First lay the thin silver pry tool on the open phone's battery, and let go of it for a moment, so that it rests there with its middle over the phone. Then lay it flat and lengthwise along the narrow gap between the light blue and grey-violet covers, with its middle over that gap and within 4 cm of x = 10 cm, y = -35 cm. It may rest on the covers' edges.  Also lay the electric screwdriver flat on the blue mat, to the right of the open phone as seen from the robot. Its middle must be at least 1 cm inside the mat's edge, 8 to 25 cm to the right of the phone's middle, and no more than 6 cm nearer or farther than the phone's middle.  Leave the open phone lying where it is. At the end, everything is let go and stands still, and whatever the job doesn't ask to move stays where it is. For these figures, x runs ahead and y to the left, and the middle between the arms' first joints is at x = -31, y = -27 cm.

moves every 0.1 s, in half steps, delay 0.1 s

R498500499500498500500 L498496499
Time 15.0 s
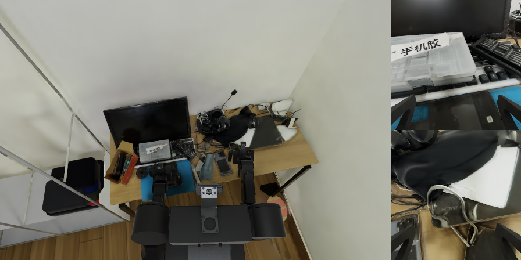C559 R567798394496562578600502504099e581794283 L457798373501538593600499499099e445791252

R498502499498496499500 L499488498
R493498496495490497495 L495476495502496499500
R489494497493484498495 L488464493502494501500
R488486501492476494489 L477448490502492501500
R485480504494472491492 L467442486502490501500
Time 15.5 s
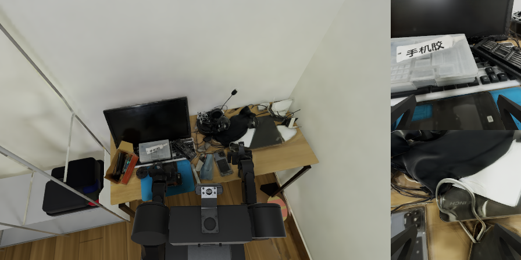C559 R563799392488566574599502514092e584794285 L455796372499539592600498502099e445791252

R479478506494466491486 L454434483504486501500
R471484501489460490490 L446432481502486501500
R472486505486454485484 L432428478503484503500
R469490508484450486489 L420424479503482503500
R468498512483448482484 L416428478503480503500
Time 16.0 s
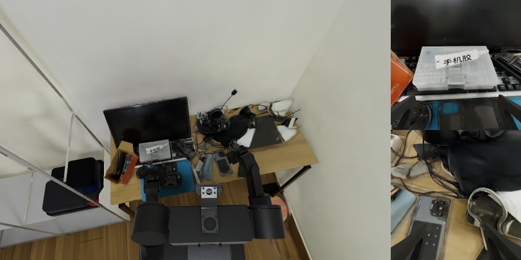C559 R553794391467575558586498551067e596788296 L442784367488542590599498514099e443790251

R466504511482446478490 L417428482505480505500
R465508515484446477487e556432605 L424438487505482503500
R465510517485446475492e551420611 L427446490505484505500
R476520519486446469490 L436462492503488503500
R469522523487448472494 L442470492502490501500
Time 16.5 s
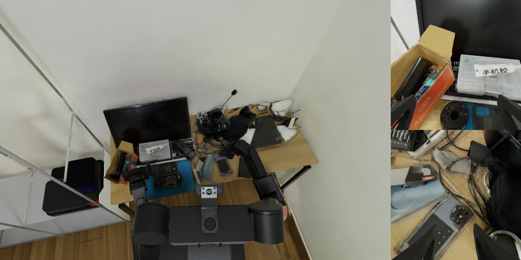C559 R541793392460587527546493589043e606774320 L422773362474544586595499530099e437788252

R464524522487452474494e490424604 L453476496503490503500
R460522521488454476500e481420602 L462482497501492504500
R474520521493458475500 L480488501
R479520524493468479500 L486488502
R472520513492472484500e463442565 L492490502
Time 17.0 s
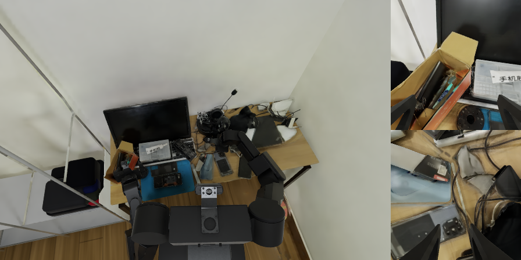C559 R533796396472596506500494600036e603757343 L414770361469543584594500535099e432787252

R475516515494478485500e468436560 L494492502
R494510518498482484495 L494492502
R491510515496490491495 L497494503
R489510507497494495500 L497494503
R496506507e496460524 L497494503
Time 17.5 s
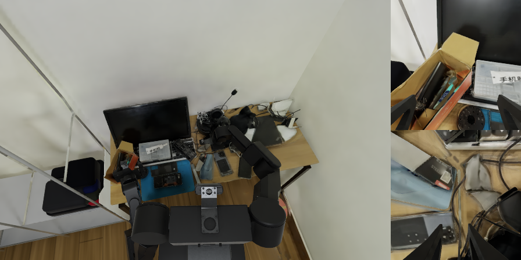C559 R528799397482598498481499598031e595747354 L414770361469543585594500535099e432787252

R502500508e503460520 L496494501
R519496511502500491500 L498494501
R517500508
R510502506
R507502504
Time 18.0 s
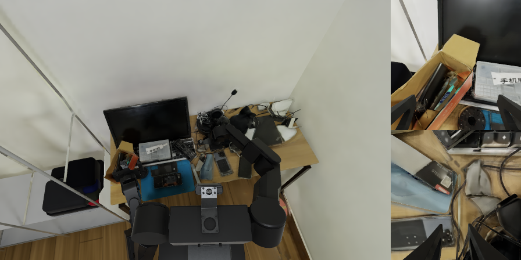C559 R526800398483598497479499598031e594743356 L413769361468543585594500535099e432787252

R507502502
R505502503
hold
hold
hold
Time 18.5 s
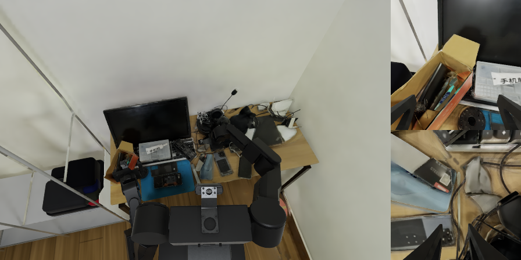C559 R527800398483598497480500598031e594743356 L413769361468543585594500535099e432787252

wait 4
R501512502
R499524504
R500538506498500501489
R494546502498500501489e482510503
R486534495496500501495
R491530490
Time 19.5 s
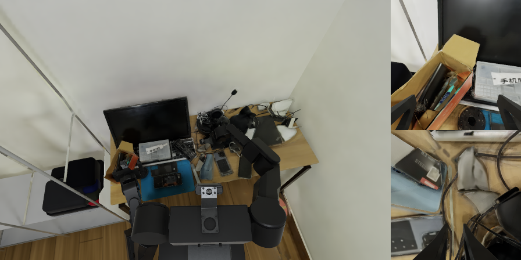C559 R529805401483598498481498598019e593742357 L413769361468543585594500535099e432787252

R488530495
R488530493
R487528489
R488522487
R490524484
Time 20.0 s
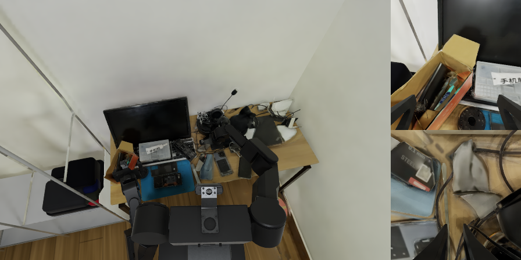C559 R529809403483599499481498598019e591743357 L413769361468543585594500535099e432787252

R487530483
R487528481
R486530479
R487530483
R487526481
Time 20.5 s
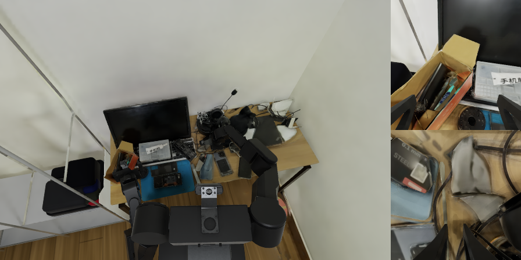C559 R529812403483599499481498598019e590744357 L413769361468543585594500535099e432787252

R489520480
R489518480
R487516483
R487516483
R487516483
R490514484
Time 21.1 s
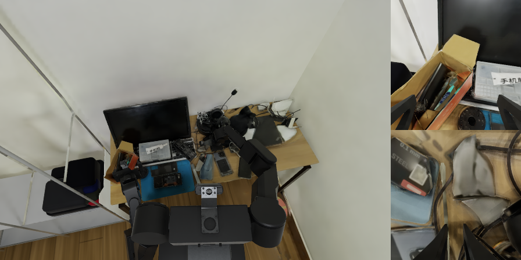C559 R529813403483599498481498598019e590744357 L413769361468543585594500535099e432787252

R495512487
R497512488
R497512488
R497512488
R497510488
R497510488
R497510488
R497510488
R497510488
R497510488
R497510488
R497502488
R497492488
R497490488
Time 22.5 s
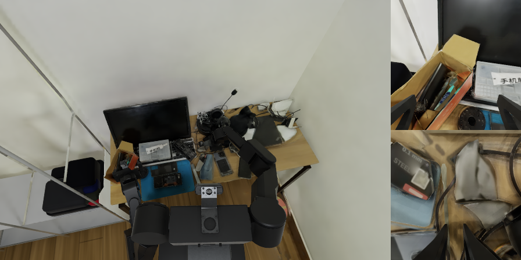C559 R528813402483599497481499598019e589745357 L413769361468543585594500535099e432787252

R497486490
R497486497
R502490501
R507500504
R510504506
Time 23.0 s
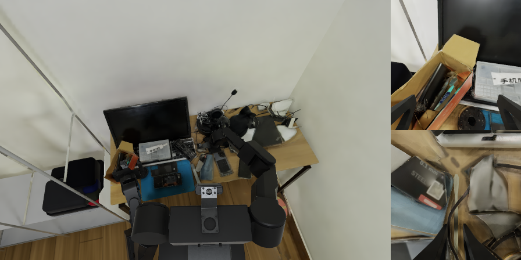C559 R526813398483598495479501598019e589746356 L413769361468543585594500535099e432787252

R510504508
R508508508
R510508506
R514508505
R514508505
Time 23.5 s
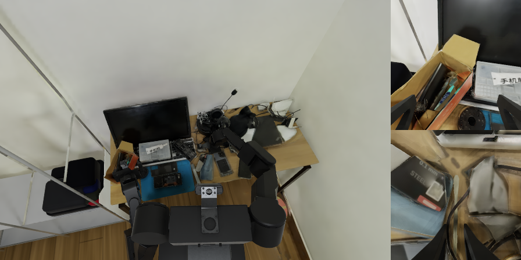C559 R525814398482598496477500597020e590747356 L413769361468543585594500535099e432787252

R514508505
R514508505
R514508505
R514508505
R514508505
R514508505
R514508505
R514508505
R514508505
R514508505
R514508505501504498480
R514508505501504498480
R512506507501506498493
R513506503
R513506503
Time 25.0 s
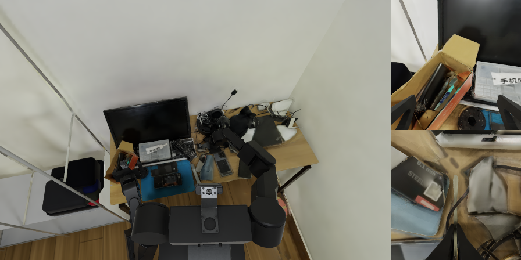C559 R525814399481598497478499597003e590747356 L413769361468543585594500535099e432787252

R513506503
R513490501
R513474501
R509454494
R510434491
R511440493506498500498
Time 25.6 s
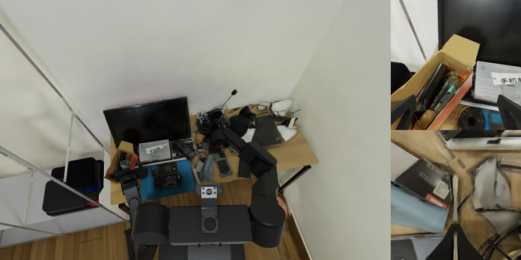C559 R526810396483598494480502598003e591747355 L413769361468543585594500535099e432787252

R508452498507498502498
R503466505
R505476511e513474509
R508480514e511474510
R513476517506498498498
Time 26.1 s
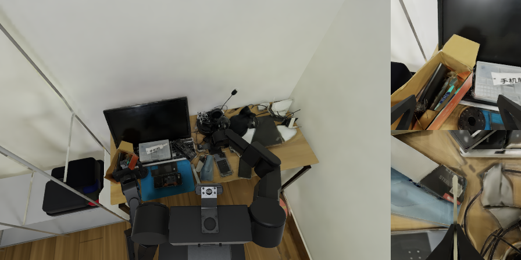C559 R526807392482598494479502598003e595745355 L413769361468543585594500535099e432787252

R510468524506500500498
R508468525506502500498
R506478517
R503490505
R500496500
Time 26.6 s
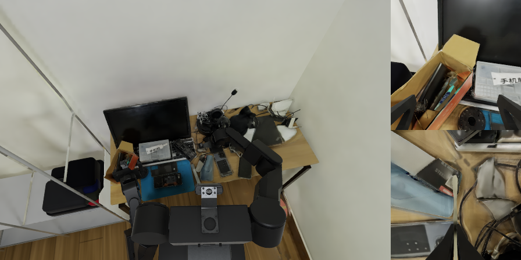C559 R527804394483598496479500598003e596743355 L413769361468543585594500535099e432787252

hold
hold
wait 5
R497500497
R496498491
R488498478501500502498
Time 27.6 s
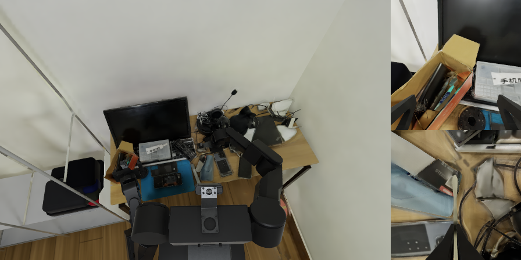C559 R527803394483598496479500598003e596743355 L413769361468543585594500535099e432787252

R483500467499500504498
R470502450498500507498e511502493
R463510435495500505498e508506492
R455510423496496501498
R439502423497498505498
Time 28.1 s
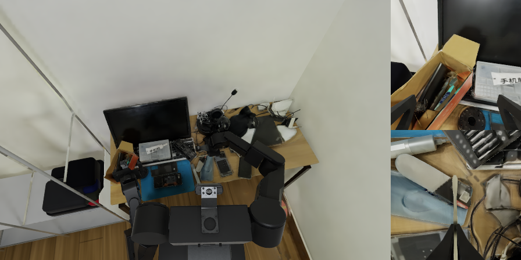C559 R522800387480598498483498599003e598743355 L413769361468543585594500535099e432787252

R420506407496496507498
R403506403496496507498e458526505
R382502402496494507498e432520518
R381500407497492503498
R375496425499496502498
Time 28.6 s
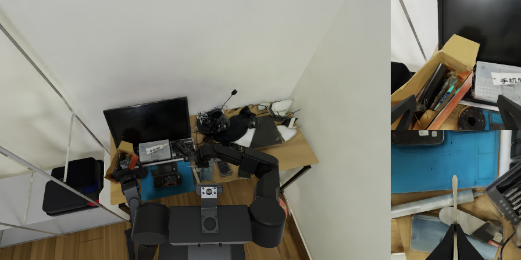C559 R503801370478598498487499599003e590748355 L413769361468543585594500535099e432787252

R376504429498496501498
R385522431495496497498e387504517
R393528445497498495498e387488519
R414528473502498491498
R418520488503502495498
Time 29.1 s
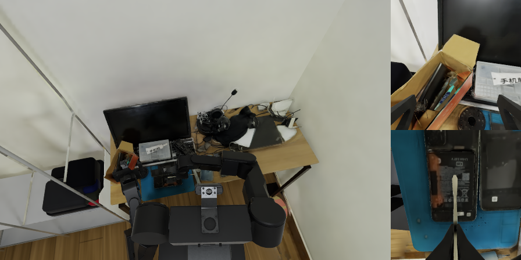C559 R476802355479598496486500599003e566750358 L413769361468543585594500535099e432787252

R433528488501504496498e420486502
R443532486e428482502
R464528497502500493498
R469524502
R479524499
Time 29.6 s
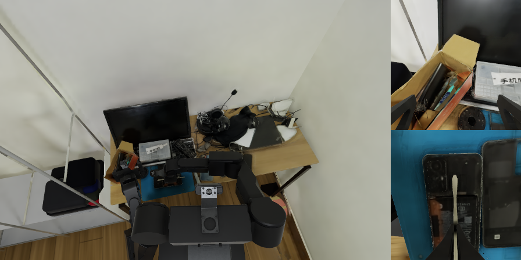C559 R463806353481598498487500599003e550748359 L413769361468543585594500535099e432787252

R484524496e475492500
R491522496e480488503
R496514499
R490502503
R490502501
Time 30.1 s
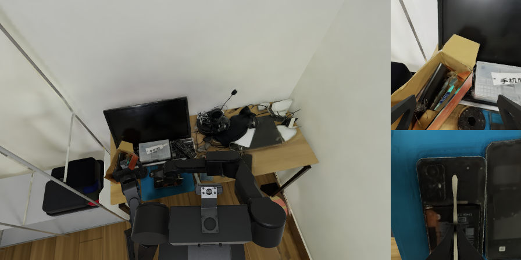C559 R462810352482598497487500599003e547746359 L413769361468543585594500535099e432787252

R492498500500500500514
R491496498501500502514
R491488498500500508518
R496484499500500515508e520496507
R502484499499500521506
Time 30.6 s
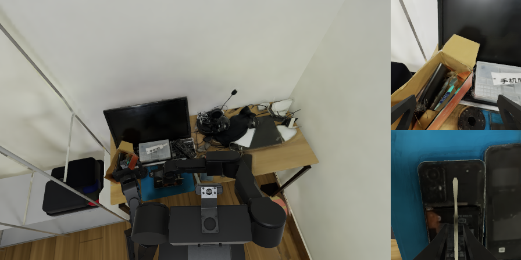C559 R460809352479598497488500599020e548746359 L413769361468543585594500535099e432787252

R512490505499500521500
R511494501498500523500
R507494494495500528500
R508498490494498526500
R513506486493500522500
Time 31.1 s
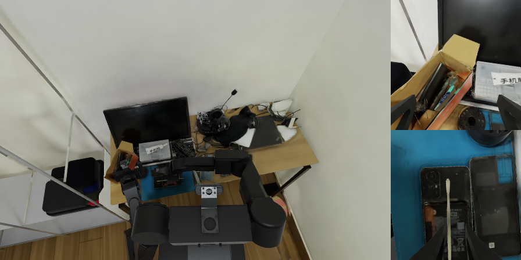C559 R462805355457590497488498599024e559747360 L413769361468543585594500535099e432787252

R506508484494500518500
R504506484495498512500
R498506484496498507500
R497506488
R498510486
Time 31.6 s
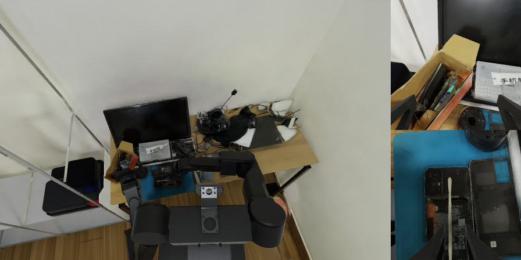C559 R463804355447585495488499599024e565749359 L413769361468543585594500535099e432787252

R498510486
R499510488
R499510488
R500508492
R499504496
hold
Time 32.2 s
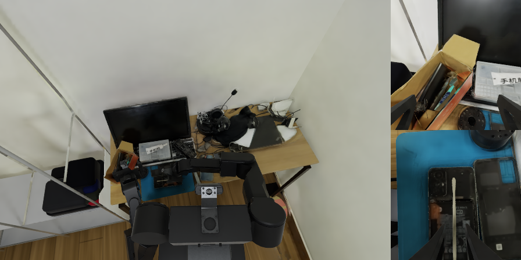C559 R463805353447585494488500599024e566750358 L413769361468543585594500535099e432787252

hold
R504510499500500500496
R508518500
R510522499
R508520500
R506522500
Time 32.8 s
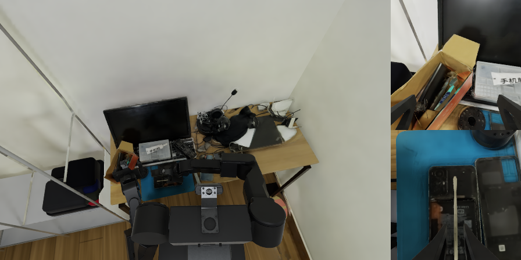C559 R464807352446584494488500599020e566752358 L413769361468543585594500535099e432787252

R507524502
R507526504
R505526505
R505522505
R505516503
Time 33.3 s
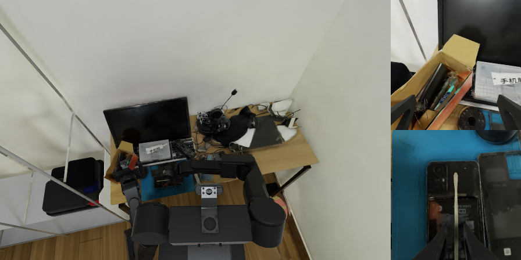C559 R464810352445584494488500599020e566753357 L413769361468543585594500535099e432787252

R503510503
R502510501
R503510503
R503510503
R503510503
R502508501
R502508501
R502508501
R502508501
R502508501
R502510501
R502508501
R502508501501500496481
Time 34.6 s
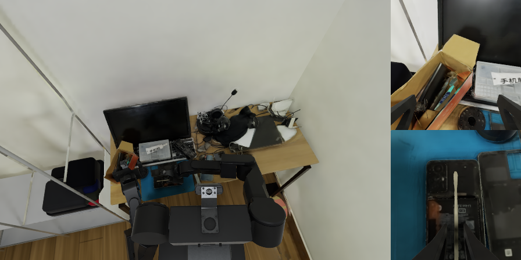C559 R464810352445583493487500599020e566753357 L413769361468543585594500535099e432787252

R502508501501500496481
R503508503501502496494
R505508505
R505508503
R505508503
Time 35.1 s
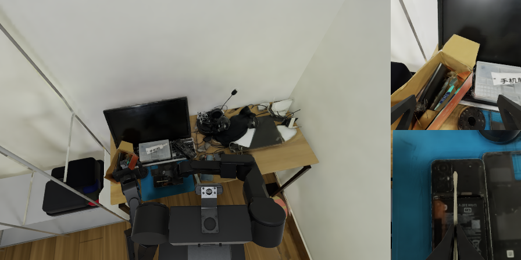C559 R464810352446584493487500599003e566753357 L413769361468543585594500535099e432787252

R505496505
R505486503
R505468503
R503452503
R499450504
R494448510504498507498
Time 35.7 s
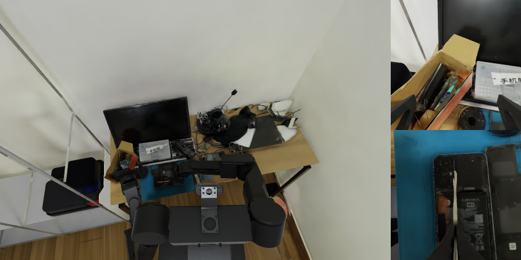C559 R465809351450586493488502599003e566752357 L413769361468543585594500535099e432787252

R494458508502498506498
R495468505
R496474507503498505498
R494474508503498505498
R496474507
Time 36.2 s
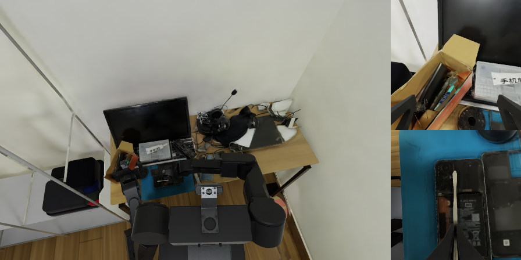C559 R465806351449585492488502599003e567751358 L413769361468543585594500535099e432787252

R495480505
R498488501
R500496500
hold
hold
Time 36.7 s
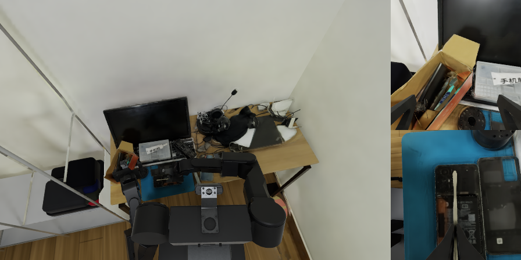C559 R465804352447585493487500599003e568750358 L413769361468543585594500535099e432787252

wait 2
R502498499500502500498
R506498500500504500498
R515498502500510500498
R524500504500516500498
R535500499500522500498
R541504491498528499498
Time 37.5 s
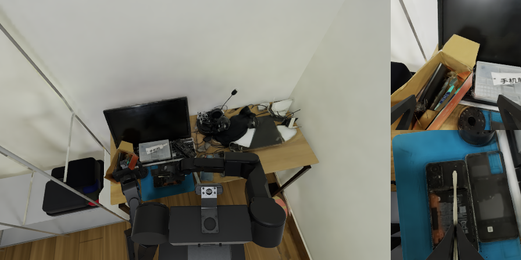C559 R468801356447585501498498600003e572751358 L413769361468543585594500535099e432787252

R547506484494532502498
R550502487497536503498
R557500489496540501498
R557500489494542502498
R560498491495544503498e542552446
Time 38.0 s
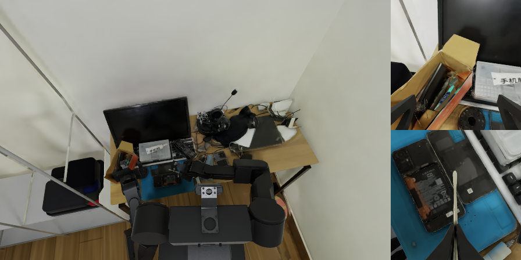C559 R482800360451585520534498594003e583757351 L413769361468543585594500535099e432787252

R566500493497546503498e541550444
R569504497495546503498
R571504502494544502498
R569504513496544501498
R565510512496542501498
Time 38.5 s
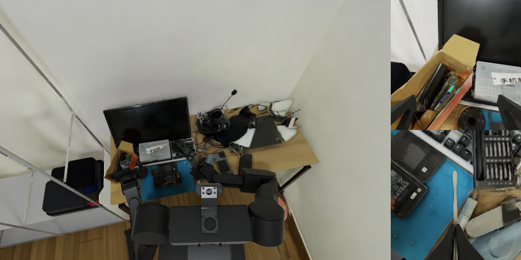C559 R500798365463584539571499570003e593765341 L413769361468543585594500535099e432787252

R566516514496540501498
R564520516496538501498
R568524522496538499498
R566526524496538499498
R560530526496536499498
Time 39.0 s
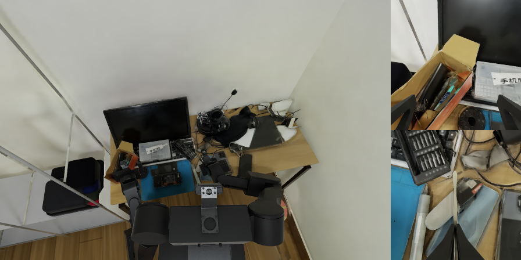C559 R517798373477583550591501541003e598767336 L413769361468543585594500535099e432787252

R558536524495532497498
R546536519495526497498
R539534515497522497498
R529534509495518497498
R526534504495514497498e500504494
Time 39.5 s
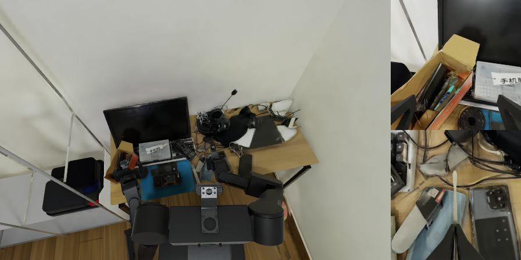C559 R527801381488583554598502519003e601768334 L413769361468543585594500535099e432787252

R518530499495510497498e499502498
R514524498497506495498
R510520497497504497498
R505516497
R505516495
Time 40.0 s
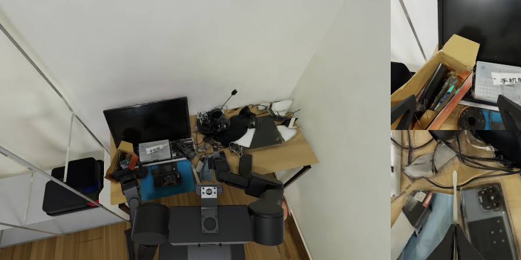C559 R530804382492584554599502513003e601768333 L413769361468543585594500535099e432787252

R504516493
R504516493
R505516495
R503512497
R501510496
R500508494
R498506494
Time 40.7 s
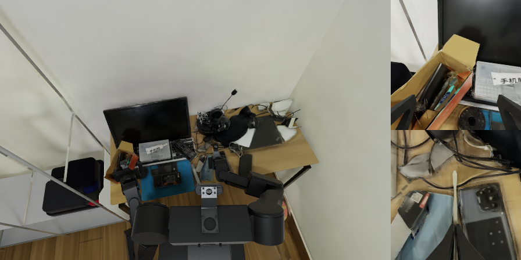C559 R531805382493584554599501512003e601768333 L413769361468543585594500535099e432787252

R498504494
hold
hold
R501508489
R504512483
R504512483
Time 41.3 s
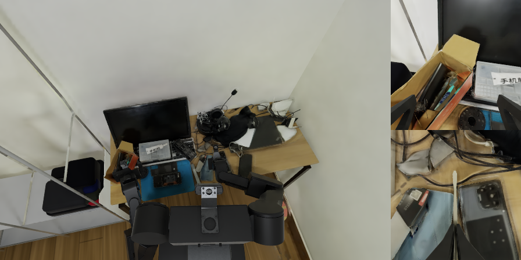C559 R531806381493584553599501512003e601769332 L413769361468543585594500535099e432787252

R504510493
R504506501
R506510498
R506514498
R507516502
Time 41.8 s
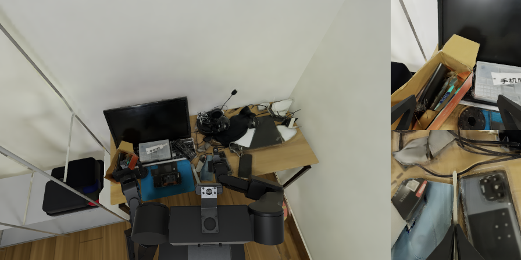C559 R531809379492584553599501513003e601771330 L413769361468543585594500535099e432787252

R507512502
R505506503500502500514
R503500503500500500511
R503498503500502500508
R503498503
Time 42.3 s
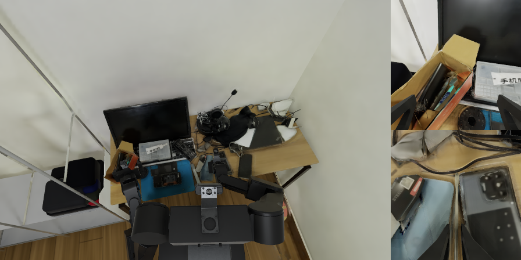C559 R531812379493584553599501513013e601772328 L413769361468543585594500535099e432787252

R501498504
R501498504
R501498504
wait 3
R499496502
R501494502
R499486502502498499500
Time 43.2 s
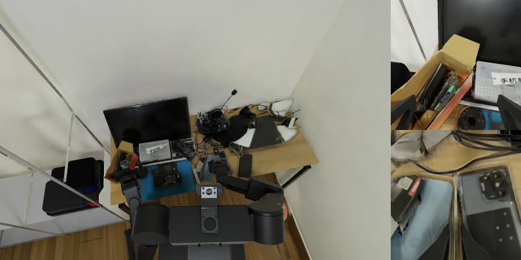C559 R532812379493585553599501512013e601772328 L413769361468543585594500535099e432787252

R498482501502496499500
R494472500506494500500
R491464498509492502500
R480462487507490504507
R472464480509488502507
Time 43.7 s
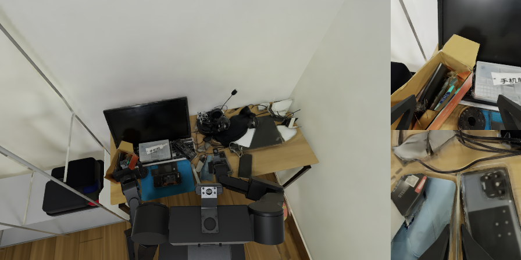C559 R531809377492584554599500514014e601771329 L413769361468543585594500535099e432787252

R459466467509486502509
R448466458509484504506
R435468449508482506508
R428470444508482508506
R428478446508484506507e456524497
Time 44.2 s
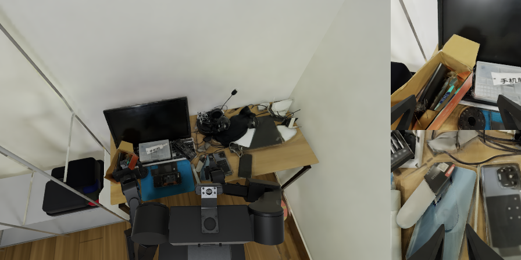C559 R523804368487580558597498523027e598772330 L413769361468543585594500535099e432787252

R434486443505486505505e453530487
R438500437502488506505
R444508434499488504500
R456506451499492504500
R463504462499494502500e472532464
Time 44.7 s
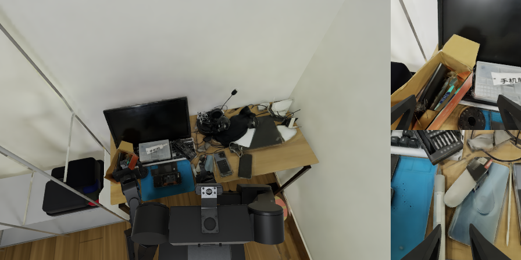C559 R510802357480576561595499532034e588777329 L413769361468543585594500535099e432787252

R477504475e484530461
R486510479495500503500
R492502494
R495498497
R495500495
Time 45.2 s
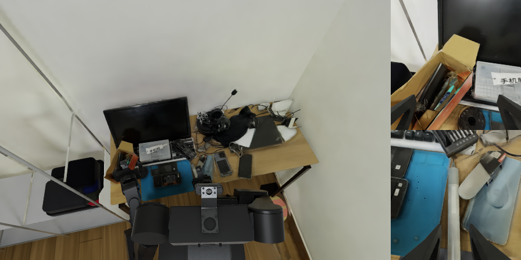C559 R506802353479576561594500533034e585782324 L413769361468543585594500535099e432787252

R495500495
R495500495
R495500495
R495500495
R497500495
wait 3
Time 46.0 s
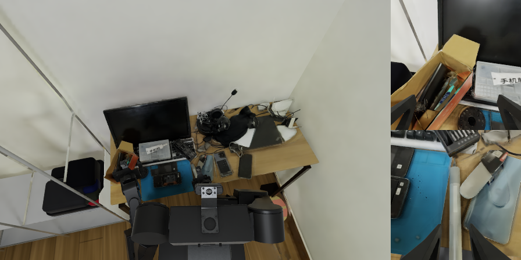C559 R506802353478576561594500533034e584782324 L413769361468543585594500535099e432787252

hold
R496506507
R492512517
R493520522
R496522524
R501518520
R503518512
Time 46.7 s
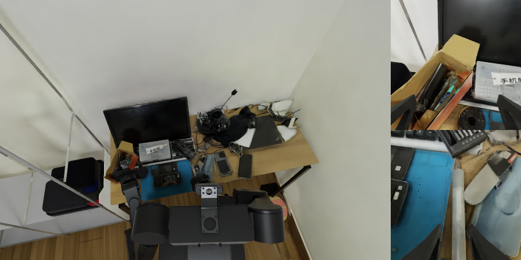C559 R504806355477576561594501534034e584782324 L413769361468543585594500535099e432787252

R502518506
R502522501
R502520501
R505516503
R505516503
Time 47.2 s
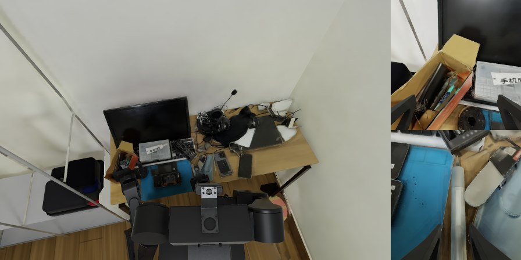C559 R503809356477576561594501534034e584783322 L413769361468543585594500535099e432787252

R505516503
R505512503
R505506505
R505502505
R503502503
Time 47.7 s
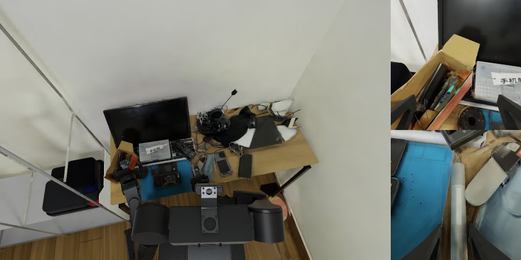C559 R504811356477576561594501534034e584783321 L413769361468543585594500535099e432787252

R505502503
R503502503
R503502503
R503502503
R503500503
hold
R502500501502500499466
R502500501502498499466
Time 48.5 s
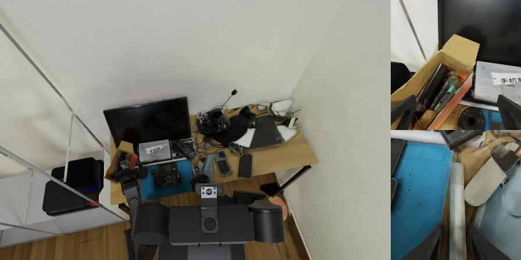C559 R504811357478576561594501533027e584783321 L413769361468543585594500535099e432787252

R502502499500498500481
R500500500500500500483
R502500499499500498483
R500500500500500500483
R499490496
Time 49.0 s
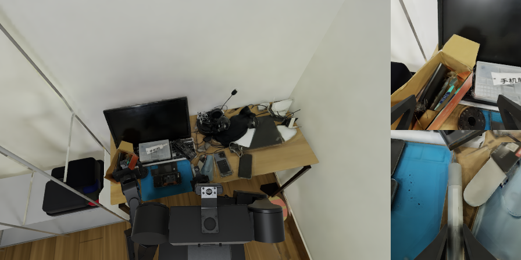C559 R504811357478576561594501533018e584783321 L413769361468543585594500535099e432787252

R497480490
R493480475
R490482463
R476486471501504504490
R462490479499510504490
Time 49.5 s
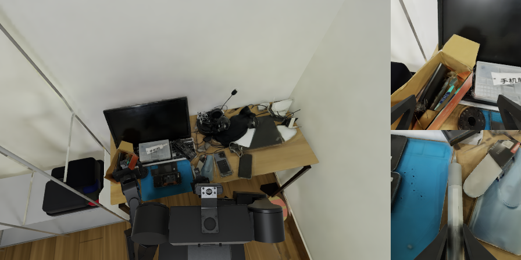C559 R505810353480576562595498532018e582784320 L413769361468543585594500535099e432787252

R445494487499512504490e432532462
R453500494499512502490e438532452
R469510493494514502490
R480502501500510500490
R481498505501508502490e468516465
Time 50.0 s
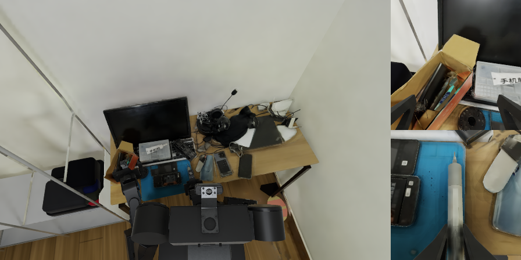C559 R496809351485576563597500523018e571789314 L413769361468543585594500535099e432787252

R480500501501508502490e468518455
R482506492497510503490
R483502496
R488502503
R492508502e487508472
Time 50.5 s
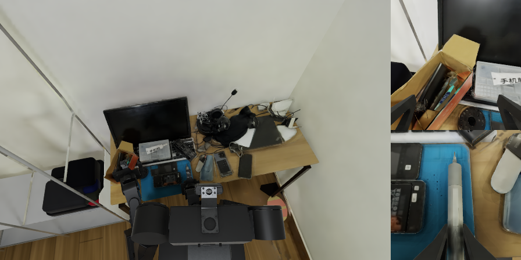C559 R493810351488576564598500518018e566791308 L413769361468543585594500535099e432787252

R491506498e488510468
R494504491497504503490
R493498496
R495500497
R495500497
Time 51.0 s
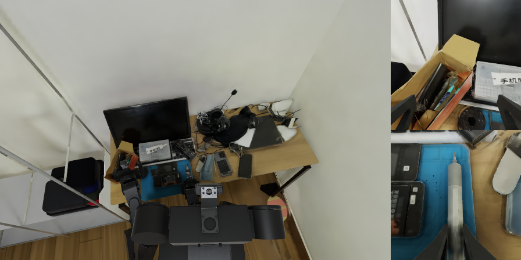C559 R493811352489576564598500517018e565793305 L413769361468543585594500535099e432787252

R495500495
R495500495
hold
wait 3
R500496500500500500518
R500494500500500500518
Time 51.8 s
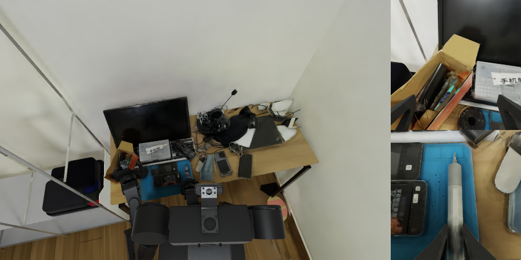C559 R492811351489576564599500517018e564793304 L413769361468543585594500535099e432787252

R501492502500500500519
R499490502501500502506
R499480502501500502508e494504483
R499468502501500502506e490506478
R502452499500502506517
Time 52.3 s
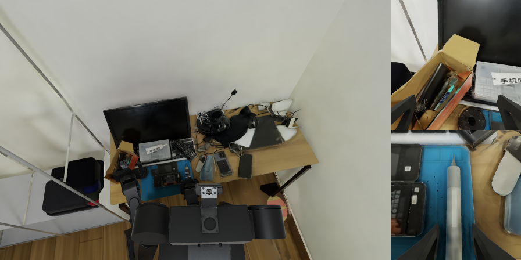C559 R492809351490576564598498517041e564793303 L413769361468543585594500535099e432787252

R507436502503500505515
R515436511508500506525e499506473
R520440513512500507518e504508460
R523462500504504507516
R515472500503500505508
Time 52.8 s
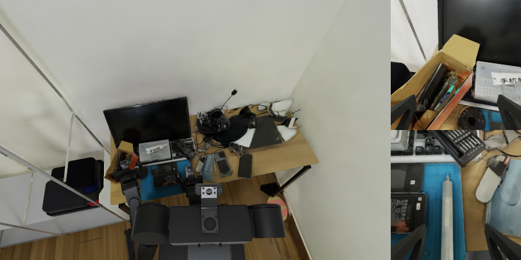C559 R495798352490574566599499517074e563795297 L413769361468543585594500535099e432787252

R512478507505500503505e501504481
R508484506e499504482
R508494498
R498490501
R499488502
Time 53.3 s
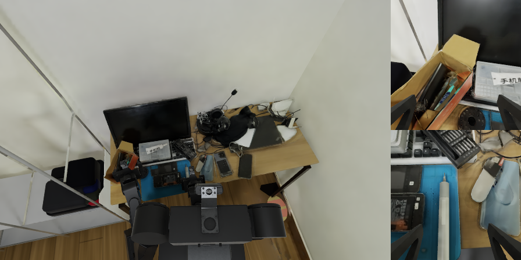C559 R497797352490574567599499516079e563795293 L413769361468543585594500535099e432787252

R499488502
R499490502
R499494502
R499496502
hold
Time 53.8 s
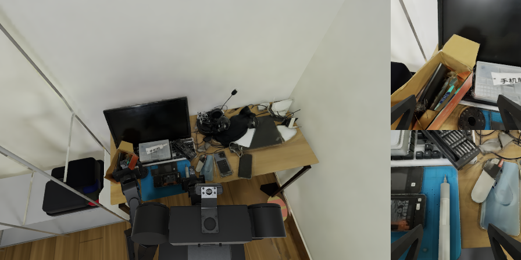C559 R497796352489573567599500516079e563795293 L413769361468543585594500535099e432787252

hold
hold
hold
hold
hold
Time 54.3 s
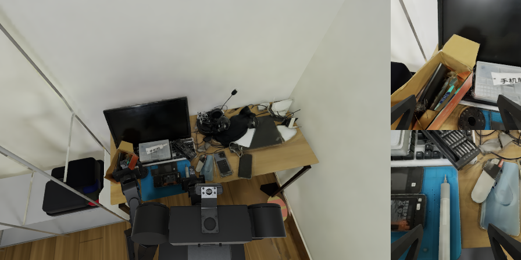C559 R497795352489573567599500516079e563795293 L413769361468543585594500535099e432787252

hold
hold
hold
hold
hold
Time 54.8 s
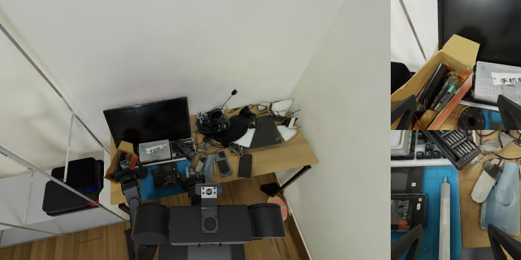C559 R497795352489573567599500517079e563795293 L413769361468543585594500535099e432787252

done
